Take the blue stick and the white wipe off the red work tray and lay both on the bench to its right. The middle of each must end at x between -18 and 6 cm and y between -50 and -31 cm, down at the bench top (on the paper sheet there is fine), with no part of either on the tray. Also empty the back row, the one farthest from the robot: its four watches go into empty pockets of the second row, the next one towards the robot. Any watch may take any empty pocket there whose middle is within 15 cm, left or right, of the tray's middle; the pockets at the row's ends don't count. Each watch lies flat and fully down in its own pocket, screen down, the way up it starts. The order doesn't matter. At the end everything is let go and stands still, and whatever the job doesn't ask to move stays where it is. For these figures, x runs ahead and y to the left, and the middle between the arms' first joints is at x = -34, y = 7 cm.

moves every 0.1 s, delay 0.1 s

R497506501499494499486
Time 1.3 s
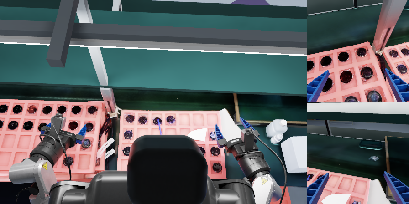C565 R586751349474527593596501527102e578735225 L428753347520556580597500476102e434744237

R494512501499489498486
R492520502498482496493e544493514
R490526502496477495500e551492524
R488531502495474494500
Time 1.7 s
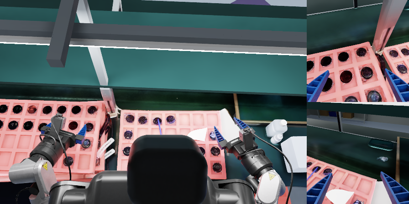C565 R583757350457530585589498546089e588734229 L428753347520556580597500476102e434744237

R488528504496474495500
R488528505496474495500
R488528505497474495500
R487527505497474495500
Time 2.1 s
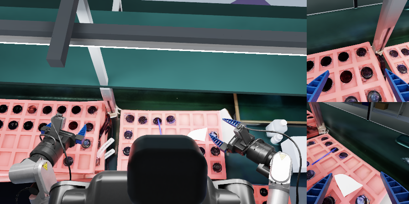C565 R577769350431539561564495576089e603732246 L428753347520556580597500476102e434744237

R488527505496474495500
R488526505496474495500e517482566
R488526505496474495500e509479570
R490528503496475495500
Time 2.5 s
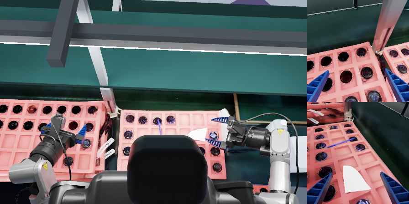C565 R572781351416546529530496595089e610727272 L428753347520556580597500476102e434744237

R489526505496476495500
R489518506497481496500
R498517502497484494500e472470563
R505513500497491494500e480483536
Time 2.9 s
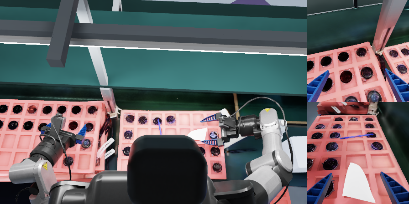C565 R566789352413549502501498600089e605719299 L428753347520556580597500476102e434744237

R509508500498495495500e489491517
R505504500499497498500
R502502499
Re502501498
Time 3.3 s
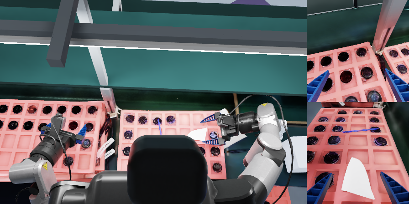C565 R567791352416554497496499600089e600715307 L428753347520556580597500476102e434744237

Re503501497
Re503501497
Re503501497
Re503501497
Re503501497
R498503500500502496483
R497506500500505492483
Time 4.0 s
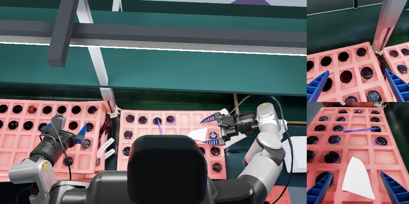C565 R567792352416555497496499600086e602714306 L428753347520556580597500476102e434744237

R496509495500507487490e548477464
R494512494500507484500
R493514492500504487500
R495515494500503491500
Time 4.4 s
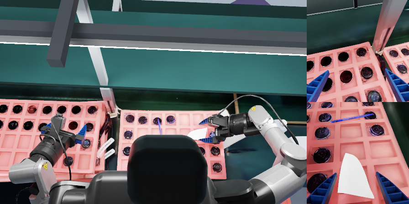C565 R565796353429570506507499600073e616707296 L428753347520556580597500476102e434744237

R499513496500502495500
R501508497
R502505499
R501504499
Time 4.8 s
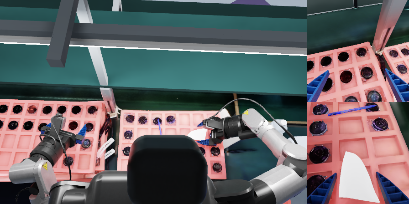C565 R564800353433574508509498600072e617705295 L428753347520556580597500476102e434744237

R501503498
R501502498
R501502499
R501502499
R501503499
R501503499
R501502499
R501502499
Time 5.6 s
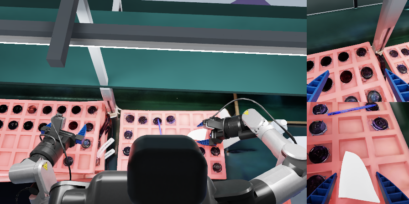C565 R564800353433574508509498600072e617706295 L428753347520556580597500476102e434744237

R501502498
R501502499
R502502499
R502503499
R502503499
R502502499500500500471
R502503499500500500471
R502502500500501500483
R502501500500501500491
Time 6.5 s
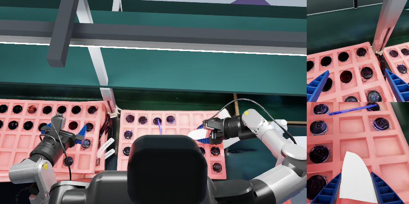C565 R564801352433573507509498600053e617706295 L428753347520556580597500476102e434744237

R502496500500501499491
R502490500500500499491
R501483499
R499478500
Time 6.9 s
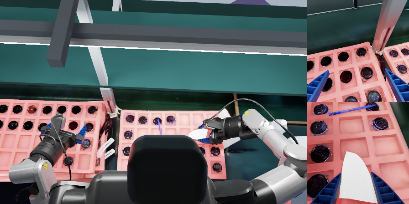C565 R565799352433574508509498600053e618704295 L428753347520556580597500476102e434744237

R499485501
R499493502
R499497502
R500497502
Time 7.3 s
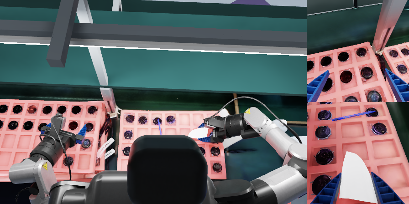C565 R564795352433574507509498600053e620701294 L428753347520556580597500476102e434744237

R500497501
R500498501
R499498501
R499498501
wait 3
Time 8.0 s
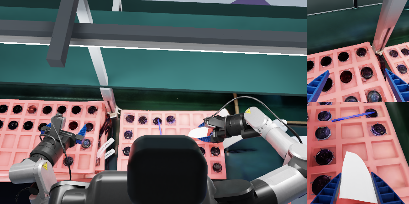C565 R564794352433574508509498600053e621700293 L428753347520556580597500476102e434744237

hold
R511500494500504500490
R522501487500507500490
R539504475499511500490
R547504469499514500490
R554505464499516499490
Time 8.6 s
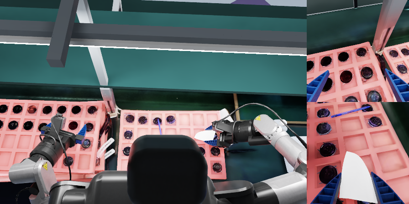C565 R574793347434573516521497598053e625697285 L428753347520556580597500476102e434744237

R553505463499516500490
R554505462498516499490
R555506462498517499490
R555505463499516499490e504492463
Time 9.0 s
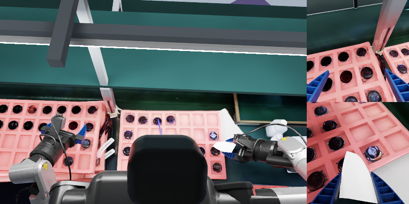C565 R595794334439572532543497590053e631690270 L428753347520556580597500476102e434744237

R556506462498516499490e502496465
R545513469499514500490
R535523474499511500490
R517525486499506500490
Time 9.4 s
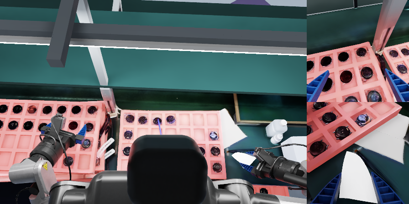C565 R615797322447573543560498580053e632690259 L428753347520556580597500476102e434744237

R507524494
R499516500
R499512499
R499507499
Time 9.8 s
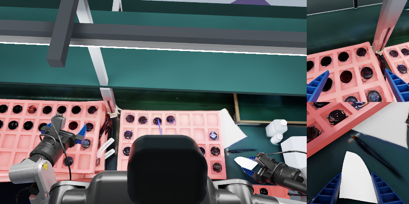C565 R618805320448573544563498577053e630697258 L428753347520556580597500476102e434744237

R499504497
R499502497500500501516
R499502497500500501516
R500502498500500500511
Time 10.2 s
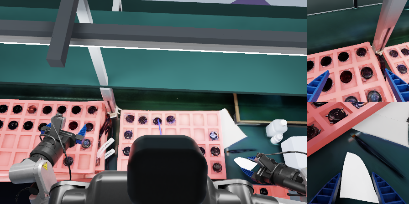C565 R618806319448573544563498577062e629699258 L428753347520556580597500476102e434744237

hold
hold
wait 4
R500494499
R500488499
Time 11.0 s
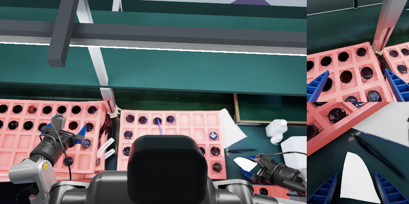C565 R618806319448573544563498577068e630697257 L428753347520556580597500476102e434744237

R493474504499501499482
R485464506499502499482
R462472511499504499489
R446487514497507499500
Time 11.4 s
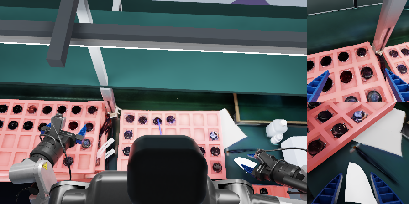C565 R613796322451574546566498575051e632687257 L428753347520556580597500476102e434744237

R433493516497508500500
R434496518497508499500
R432496519497508500500
R434495522498507499500
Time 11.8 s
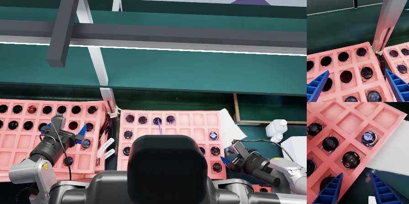C565 R590794329460578548576499564050e632682263 L428753347520556580597500476102e434744237

R433495522498507499500
R431495522498507499500
R430495522498508500500e482540542
R431495522498508500500e474546544
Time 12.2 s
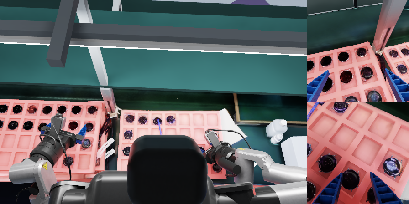C565 R565794337470581550585499553050e629692278 L428753347520556580597500476102e434744237

R431495522498507499500
R431495522498508500500
R433496522499509500500
R436496523499509499500
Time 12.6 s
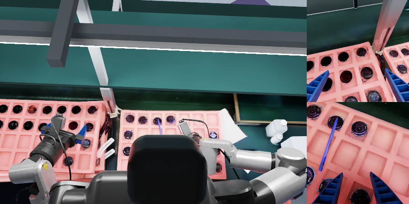C565 R539794345479584550591499541050e614711294 L428753347520556580597500476102e434744237

R448496518498507500500
R460496515499505500500
R481498509
R492497504
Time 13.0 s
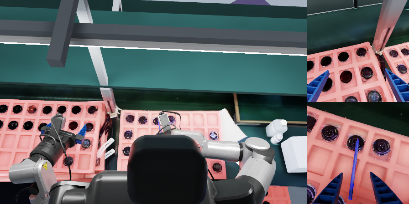C565 R521794351484586549594498533050e596721305 L428753347520556580597500476102e434744237

R501499503
R500499502e500503497
R500498502e500503497
hold
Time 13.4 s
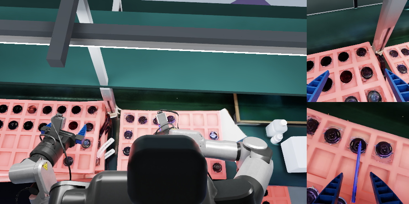C565 R520793352485585550595498532050e594722306 L428753347520556580597500476102e434744237

hold
hold
R499506506501500500482
R497512511501500499482
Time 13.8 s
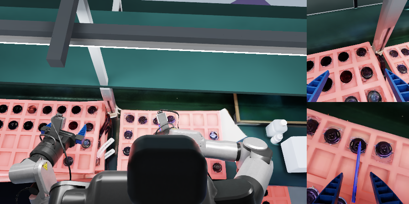C565 R520793353484585550595498532046e594723305 L428753347520556580597500476102e434744237

R498517508500501499490
R498517505
R499514502
R500511499
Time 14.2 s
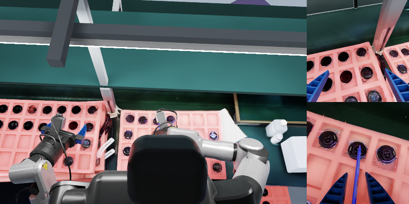C565 R519798356485585551595498531033e591724305 L428753347520556580597500476102e434744237

R500506499
R500504498
R500502499500499500467
R500502499500499500467
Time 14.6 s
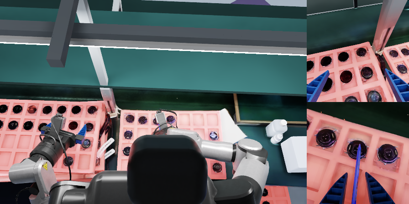C565 R519801356486585551595497531033e591725305 L428753347520556580597500476102e434744237

R501502499499500500482
R501502499499500499493
R501495500500500500493
R501490500500500500493
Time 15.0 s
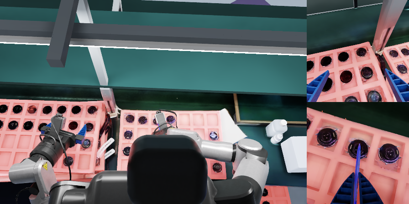C565 R519801356485585550595498532007e591725305 L428753347520556580597500476102e434744237

R500482501
R499478502
R498485503
R499493503
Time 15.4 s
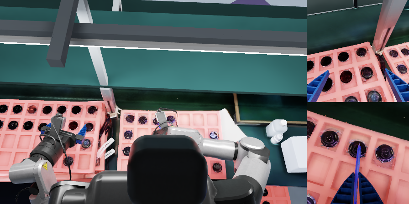C565 R519795355485586550595498532007e592723306 L428753347520556580597500476102e434744237

R500498501
R500498502
R499498502
R500498502
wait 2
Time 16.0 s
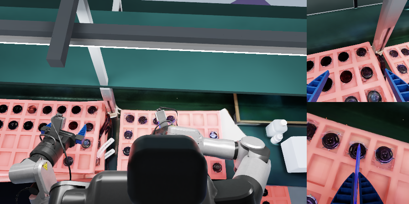C565 R519794356485585550595498532007e593722306 L428753347520556580597500476102e434744237

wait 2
R512500500500499500493
R525500500500498500493
R544501500500497500493
R555501499500495500493
R564502500499495499493
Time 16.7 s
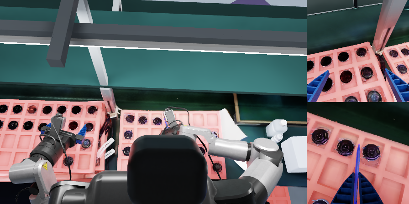C565 R531794356482585550593498537007e603717302 L428753347520556580597500476102e434744237

R564502499499495499493
R565501501500496499493
R564502499500496499493
R566503500500495499493
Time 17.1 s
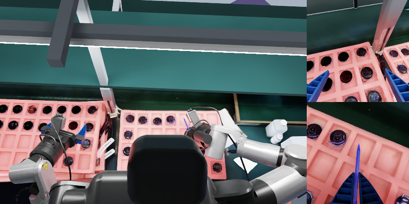C565 R555794356478585548589498545007e620701293 L428753347520556580597500476102e434744237

R567504499499495499493
R568503500499496499493
R567502501500496499493
R556503500499496499493e503476498
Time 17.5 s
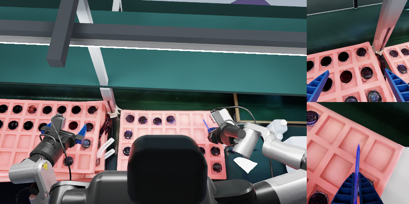C565 R580794356473585545585500553007e627686287 L428753347520556580597500476102e434744237

R543501502500499498493
R533500502500499499493
R532501501500499498493
R524500502501499500493
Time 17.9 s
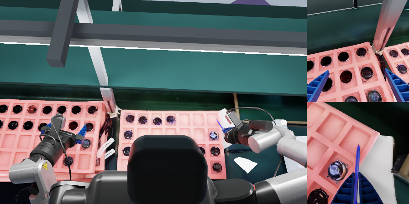C565 R595794356472586543583499556007e628681286 L428753347520556580597500476102e434744237

R528510500500499500493
R533520499499499500493
R523526498
R510526498e497531492
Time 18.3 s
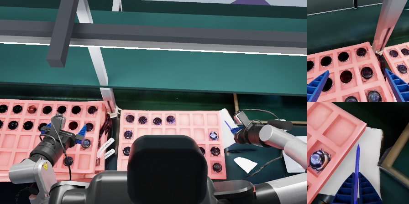C565 R605797357470585543580498559007e629685283 L428753347520556580597500476102e434744237

R500519497e497525492
R500512497
R500507499
R500505499
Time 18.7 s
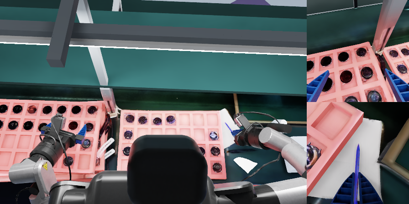C565 R607804357471585543581499558007e628694281 L428753347520556580597500476102e434744237

R500503498500500500516
R500501498500500500516e500507493
R500501498500500500512e500506494
R498502498
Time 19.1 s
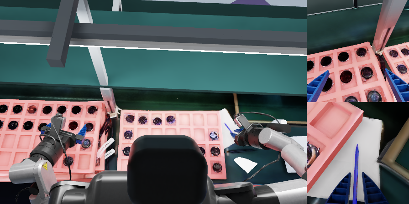C565 R608805357471585543581498558021e628696280 L428753347520556580597500476102e434744237

R500502499
hold
hold
hold
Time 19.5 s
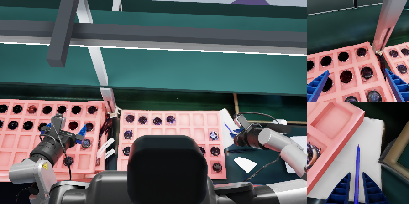C565 R607805357471585543581498559022e628696279 L428753347520556580597500476102e434744237

hold
hold
hold
R500494500
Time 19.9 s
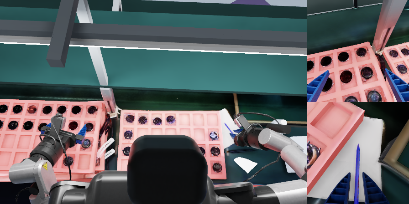C565 R607805356471585543581498558022e628696279 L428753347520556580597500476102e434744237

R500488500
R493475501500499500528
R484465502500498500528
R462473506502496500516
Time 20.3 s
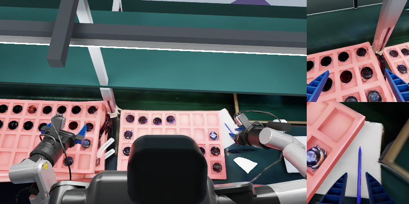C565 R605799356470586542582500558040e629692279 L428753347520556580597500476102e434744237

R445487508502495500500e497499510
R432496507501493502500e494515512
R431498510502493503500
R431499509502493502500
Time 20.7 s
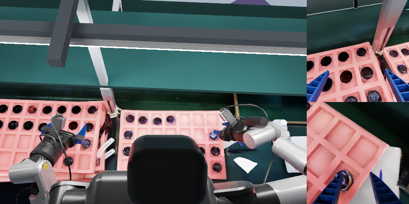C565 R585794359468585542578498563049e628691283 L428753347520556580597500476102e434744237

R432500507501494502500
R431500508502494503500
R432499510502494503500
R432499509501494502500
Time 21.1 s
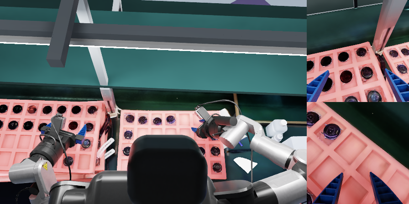C565 R558796362463584541573499568049e621702291 L428753347520556580597500476102e434744237

R433499510502494502500
R434500509502494502500
R435501507501494502500
R434500508501494502500
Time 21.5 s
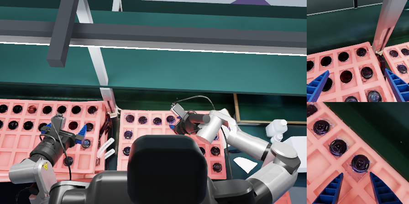C565 R532796366458582539567499574049e609713300 L428753347520556580597500476102e434744237

R435501508501495501500
R435501508502495501500
R434501507502494502500
R436502507501494502500
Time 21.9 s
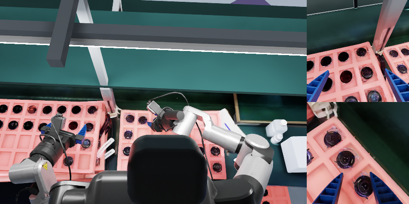C565 R506797370454580538562499578049e591721308 L428753347520556580597500476102e434744237

R438501508501495501500
R451500507501496501500
R463499505502496501500
R483500503
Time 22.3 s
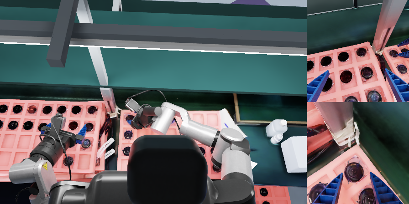C565 R484798373450579535557499582049e573723314 L428753347520556580597500476102e434744237

R493499501
hold
hold
hold
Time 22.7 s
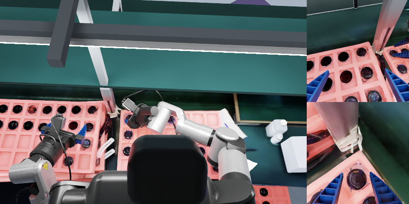C565 R481798373450579536556499583049e570723315 L428753347520556580597500476102e434744237

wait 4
R500505500
R500509500
R501512499
R501512499
R501511499
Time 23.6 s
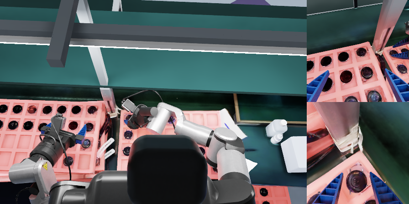C565 R480800374449578536556498583049e569723314 L428753347520556580597500476102e434744237

R501510499
R502507498
R502505498
R501503499
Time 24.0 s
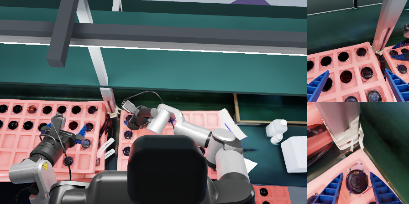C565 R480803373449578536556498583049e567724314 L428753347520556580597500476102e434744237

R501502500
R501502499
hold
hold
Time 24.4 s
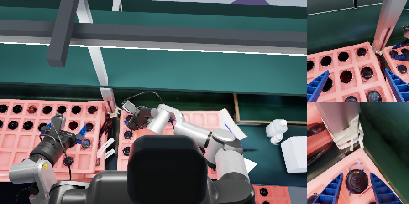C565 R481804373449579536556498583049e567724314 L428753347520556580597500476102e434744237

hold
hold
R500500500500500500483
R500500500500500500483
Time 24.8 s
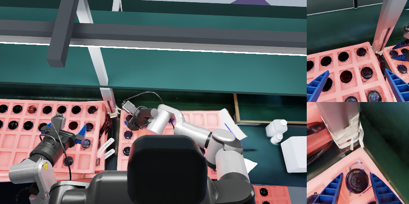C565 R481804373450579536556498583046e567724313 L428753347520556580597500476102e434744237

R500496500500500500490
R500491500500500500490
R502486501500500500490
R502481502
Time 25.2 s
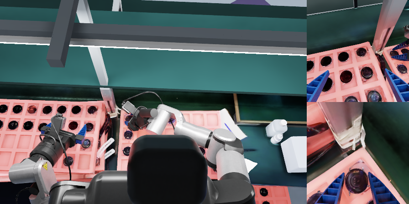C565 R481802372449579535556499583043e569724313 L428753347520556580597500476102e434744237

R511483491
R520487479500501500490
R530498466499504500490
R533502461500506500490
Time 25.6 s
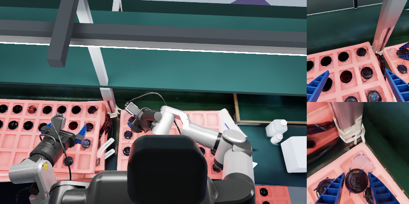C565 R485797368450579536556499583043e576723313 L428753347520556580597500476102e434744237

R528508465500504500490
R521510473
R512507486
R504503495
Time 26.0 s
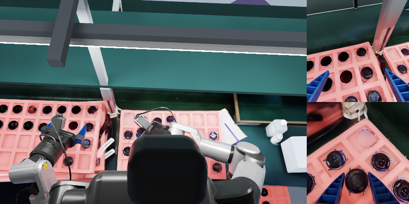C565 R496799354452578539561498579043e588728303 L428753347520556580597500476102e434744237

hold
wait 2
R500504500
R500509500500501500490
R500512499
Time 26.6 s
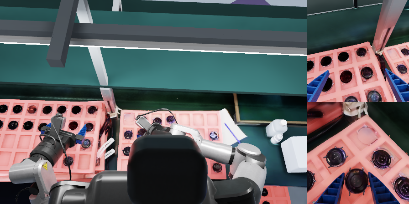C565 R496800354452578539561498579043e589728302 L428753347520556580597500476102e434744237

R500511498
R500507499
R500504500
R499501500500500500514
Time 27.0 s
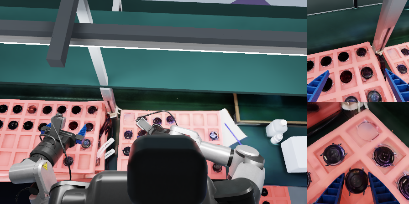C565 R497804354452579539562498579043e588730301 L428753347520556580597500476102e434744237

R499500500500500500507
hold
hold
hold
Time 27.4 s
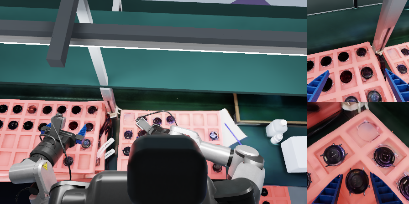C565 R496804354452578539562498579050e588730301 L428753347520556580597500476102e434744237

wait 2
R501496500
R501491500
R500484502
R500480505
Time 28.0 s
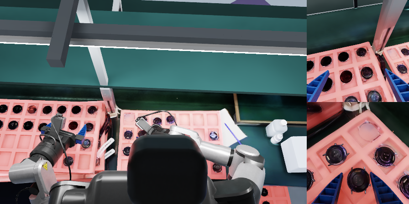C565 R496802353452579539562499579050e588729301 L428753347520556580597500476102e434744237

R500484516500500499500
R501489527499501498500
R502494538497504495500
R500497540495505493500
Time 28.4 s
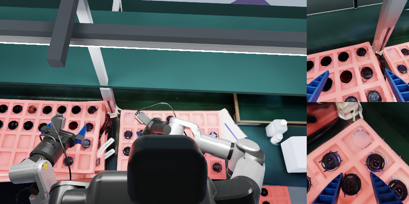C565 R497798359455581537563500578050e586726306 L428753347520556580597500476102e434744237

R499497535497504494500
R499498527498503495500
R499499514498502497500
R499497507
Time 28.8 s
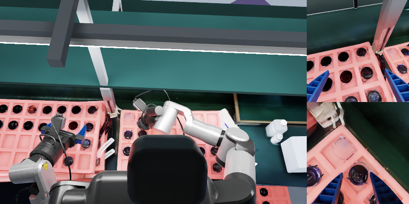C565 R497798371463587534567499575050e578721314 L428753347520556580597500476102e434744237

R500498502
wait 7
R500504500
R500509501
R500513500
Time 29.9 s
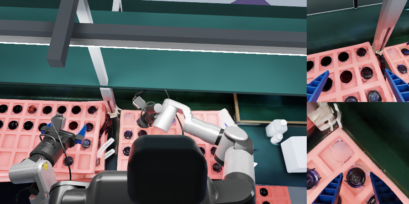C565 R497798372464587534567498574050e576721315 L428753347520556580597500476102e434744237

R500514497
R500512497
R499511497
R499508497
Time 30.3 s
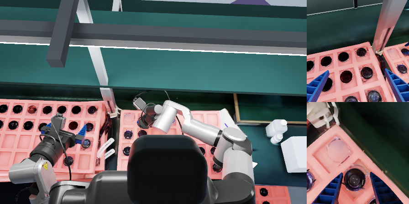C565 R497802373464587535567498574050e575722314 L428753347520556580597500476102e434744237

R499506497
R499504498
R499503498
R499502497
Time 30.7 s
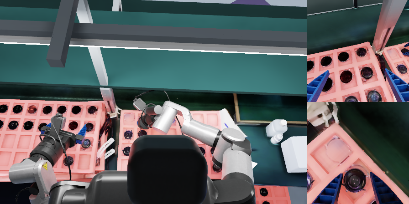C565 R497803373464587534567498574050e575722314 L428753347520556580597500476102e434744237

R499502497
R499502497
R499502498
hold
hold
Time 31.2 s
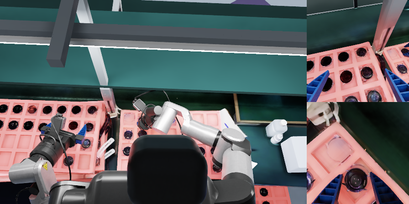C565 R497803372464587534567499574050e575723314 L428753347520556580597500476102e434744237

hold
hold
R500500500500500501482
R500500500500500501482
R501496500500500500490
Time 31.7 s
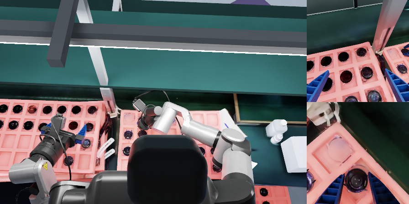C565 R497804372463587534567499574043e575723313 L428753347520556580597500476102e434744237

R501491500500500500490
R501485501501500500490
R501480502
R511483491
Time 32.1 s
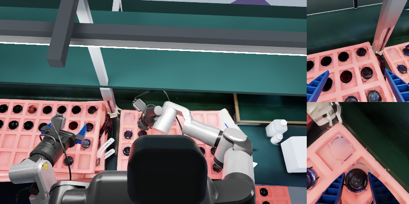C565 R497800371464587534567499574043e577722313 L428753347520556580597500476102e434744237

R520487481500499501490
R531497469500496500490
R536500463500494500490
R531507467499496500490
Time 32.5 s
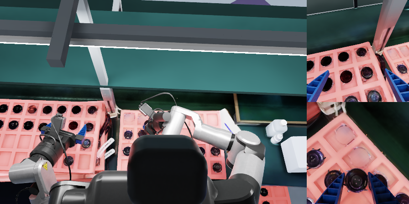C565 R506796362462586533564498577043e588721310 L428753347520556580597500476102e434744237

R523510475
R511506487
R504503495
hold
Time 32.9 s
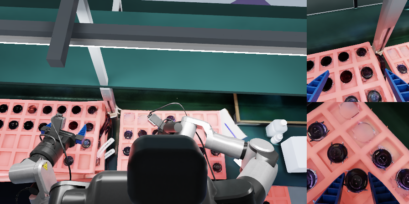C565 R514799353462587531562499578043e597721304 L428753347520556580597500476102e434744237

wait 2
R500504501
R500508501
R500511500
R499510499
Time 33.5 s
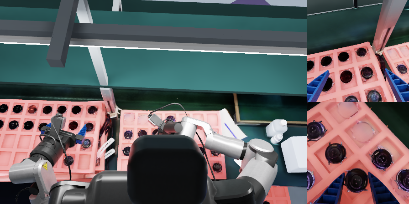C565 R514801354461587532562499578043e597722304 L428753347520556580597500476102e434744237

R500507499
R499504499
R498501500500499500514
R499500499500499500507
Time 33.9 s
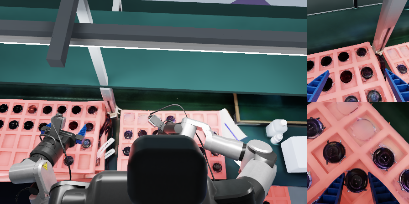C565 R514803354462587532562499578044e597723303 L428753347520556580597500476102e434744237

R499500499
hold
hold
hold
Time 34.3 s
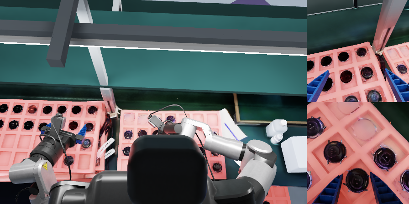C565 R514804353461587532562499579050e597722303 L428753347520556580597500476102e434744237

R499495501
R499490501
R500485502
R502481504
R502485523499504498500
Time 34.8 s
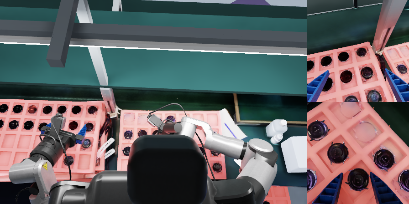C565 R513801353461587531561499579050e597722304 L428753347520556580597500476102e434744237

R503490541498507497500
R502494546497509495500
R502499540496511494500
R499499523498507497500
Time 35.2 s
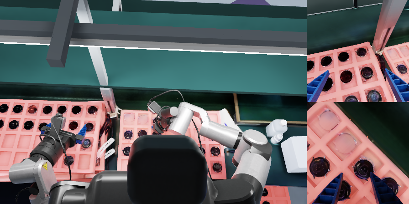C565 R515797367469590530569499572050e591718311 L428753347520556580597500476102e434744237

R499498508
hold
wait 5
R500505500
R500510500
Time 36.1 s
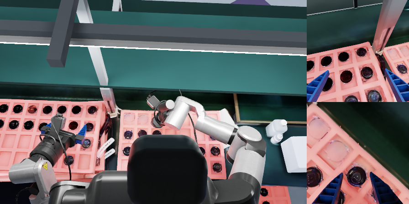C565 R514797371472591531572499569050e586717314 L428753347520556580597500476102e434744237

R501512499
R501513498
R501512498
R501511498
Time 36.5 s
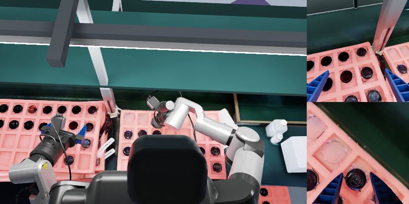C565 R514801371472591531572499569050e585719313 L428753347520556580597500476102e434744237

R501508498
R501505498
R500503498
R500503498
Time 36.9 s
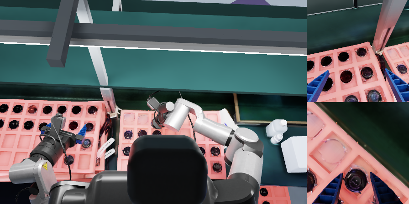C565 R515803371472591531572499569050e585719313 L428753347520556580597500476102e434744237

R500503498
R501502498
hold
hold
hold
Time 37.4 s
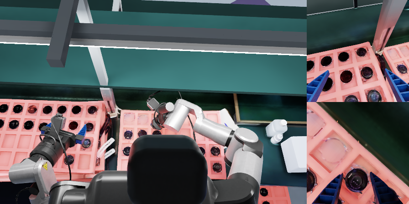C565 R514803371472591531572499569050e585720313 L428753347520556580597500476102e434744237

hold
R501501500500500499483
R501501500500500499483
R500496501500500500490
R500491500499500500490
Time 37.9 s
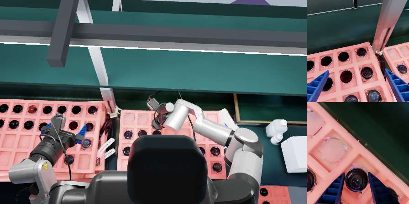C565 R515803370472591530572499569043e585719313 L428753347520556580597500476102e434744237

R500484501500500500490
R500480500
R509484491501499500490
R519488482500497500490
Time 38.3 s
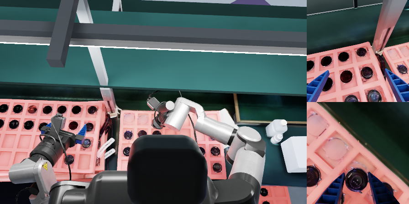C565 R515798369472591530572499570043e588717313 L428753347520556580597500476102e434744237

R530496471500493500490
R534500466500489500490
R529506470499492500490
R522510478500496500490
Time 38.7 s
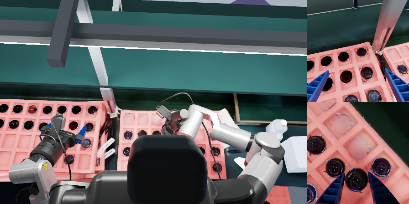C565 R526797358469591527563499577043e601715307 L428753347520556580597500476102e434744237

R510507489
R504503495
hold
hold
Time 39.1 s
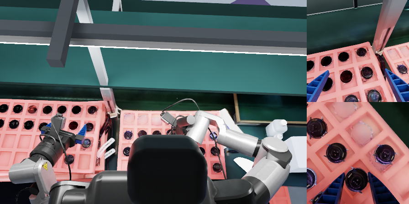C565 R530799353469591526561499579043e606714303 L428753347520556580597500476102e434744237

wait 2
R500504500
R500508499
R500511498
R499511498
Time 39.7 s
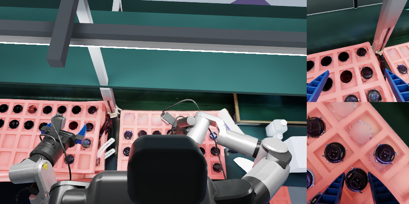C565 R531801354469591527562498579043e605715303 L428753347520556580597500476102e434744237

R499507499
R499504499
R499501500499500500514
R499501499499500500507
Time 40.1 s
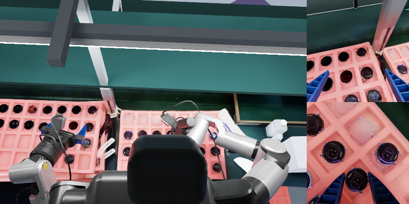C565 R531803353469591526562499579044e605716302 L428753347520556580597500476102e434744237

hold
hold
hold
hold
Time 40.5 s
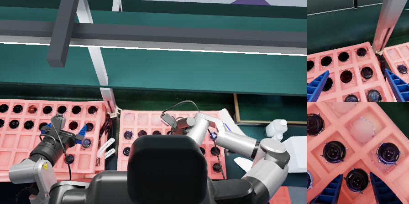C565 R531803353468591526562499579050e605716303 L428753347520556580597500476102e434744237

hold
R500496500
R500491500
R500484502
R501481504
R501484516502500501500
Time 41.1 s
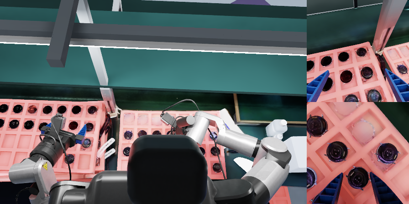C565 R530799353469592525561499579050e605714303 L428753347520556580597500476102e434744237

R501489527503500502500
R502495539506501506500
R501499543508501510500
R504502533506501509500
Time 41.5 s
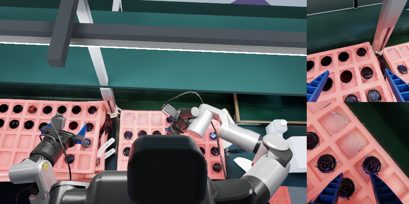C565 R530796364462588530560498580050e605712305 L428753347520556580597500476102e434744237

R504503523504501506500
R502502512502501503500
R501501504
hold
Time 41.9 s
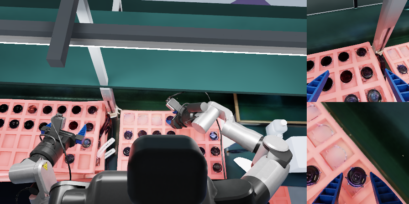C565 R531797372457583535561499579050e605713305 L428753347520556580597500476102e434744237

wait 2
R500504500
R500510501
R500512500
R500512498
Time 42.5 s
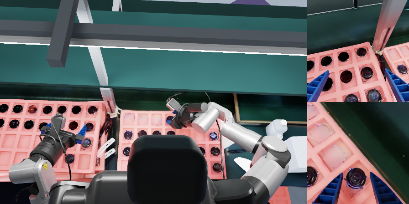C565 R531799373456583535561499579050e604714304 L428753347520556580597500476102e434744237

R501511498
R501510499
R501507499
R500504499
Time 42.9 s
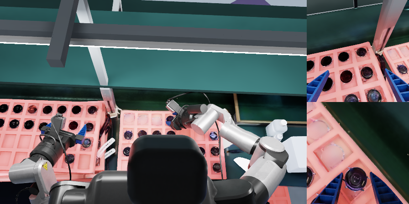C565 R531802373456583535561499579050e603716304 L428753347520556580597500476102e434744237

R500502499
R500501498
R500501498
hold
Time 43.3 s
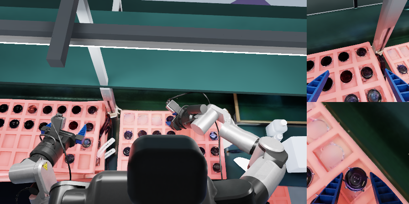C565 R531803373456583535561499579050e603716304 L428753347520556580597500476102e434744237

hold
hold
hold
R500501500500500500483
R500501500500500500483
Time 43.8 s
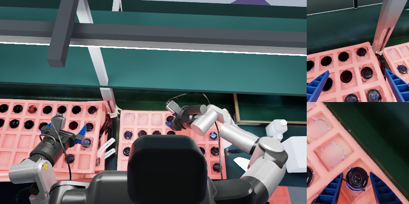C565 R531803372456583535561499579047e603716304 L428753347520556580597500476102e434744237

R501496500500500500490
R501492500500500500490
R501485500500500500490
R501480501
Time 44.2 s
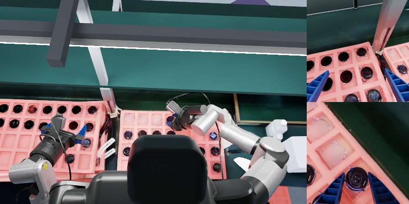C565 R531802371456583534561499579043e604715303 L428753347520556580597500476102e434744237

R510482491
R520487479
R532496466
R536499461
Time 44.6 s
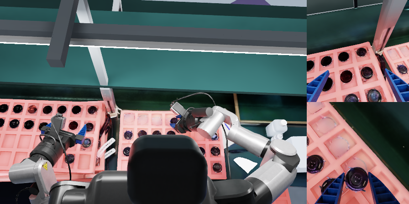C565 R537796365456583535561499579043e611711299 L428753347520556580597500476102e434744237

R531506466
R523510475
R511506488
R504502496
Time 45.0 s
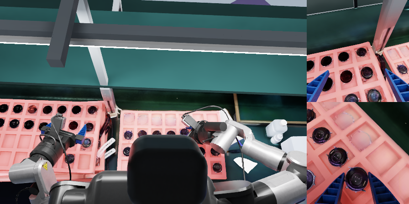C565 R548798353456583535561499579043e620706289 L428753347520556580597500476102e434744237

R499498501
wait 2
R500503501
R499507501
R499511499
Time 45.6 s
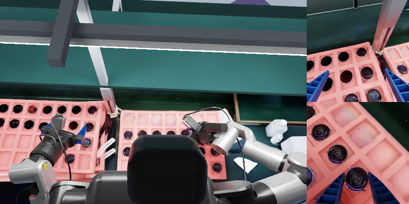C565 R548798353456583535561499579043e621706289 L428753347520556580597500476102e434744237

R499511498
R500508499
R500504500
R499502499500500500514
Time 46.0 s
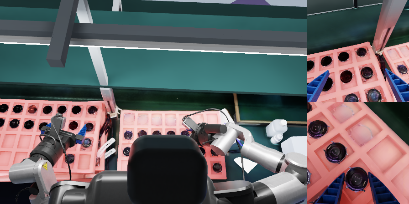C565 R548802353456583535561499579043e619708289 L428753347520556580597500476102e434744237

R499501499500500500507
hold
hold
hold
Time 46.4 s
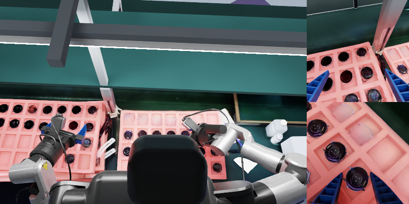C565 R548802353457583535561499579050e619709289 L428753347520556580597500476102e434744237

hold
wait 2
R500494500
R500489500
R501483502
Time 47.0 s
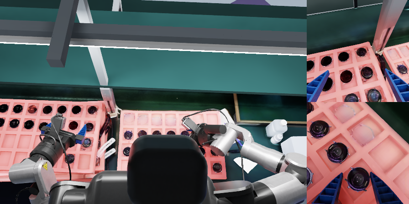C565 R548801352456583535561499579050e620708288 L428753347520556580597500476102e434744237

R501481503
R506475500501500500540
R511472495501500500540
R521472488501500499538
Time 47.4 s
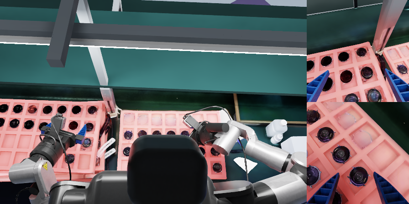C565 R549793352456583535561500579073e623702287 L428753347520556580597500476102e434744237

R527474482500500499519
R525480484500500499507
R519485489
R510492494
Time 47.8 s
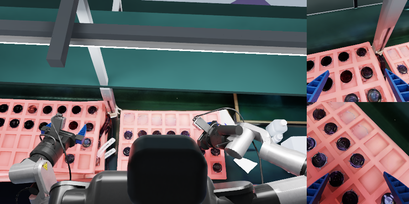C565 R557784345456583535561499579101e628690282 L428753347520556580597500476102e434744237

R504497499
hold
R501499502
hold
R501499501
R501499501
hold
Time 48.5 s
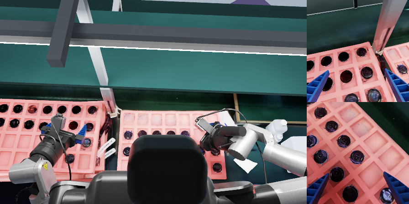C565 R559782344457583535561499579101e629687281 L428753347520556580597500476102e434744237

hold
hold
hold
hold
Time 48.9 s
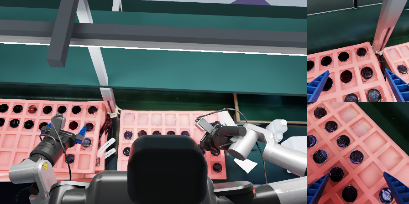C565 R559782344457583535561499579101e629687281 L428753347520556580597500476102e434744237

hold
hold
hold
hold
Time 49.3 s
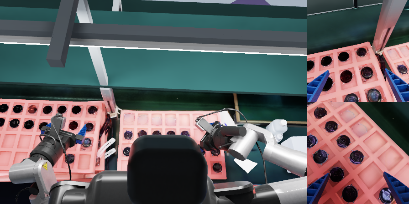C565 R559782344457583535561499579101e629687281 L428753347520556580597500476102e434744237

hold
hold
hold
hold
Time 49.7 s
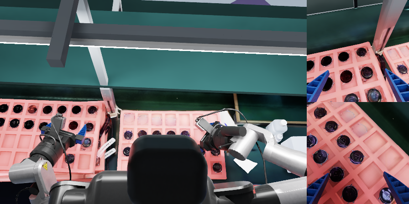C565 R559782344457583535561499579101e629687281 L428753347520556580597500476102e434744237

done
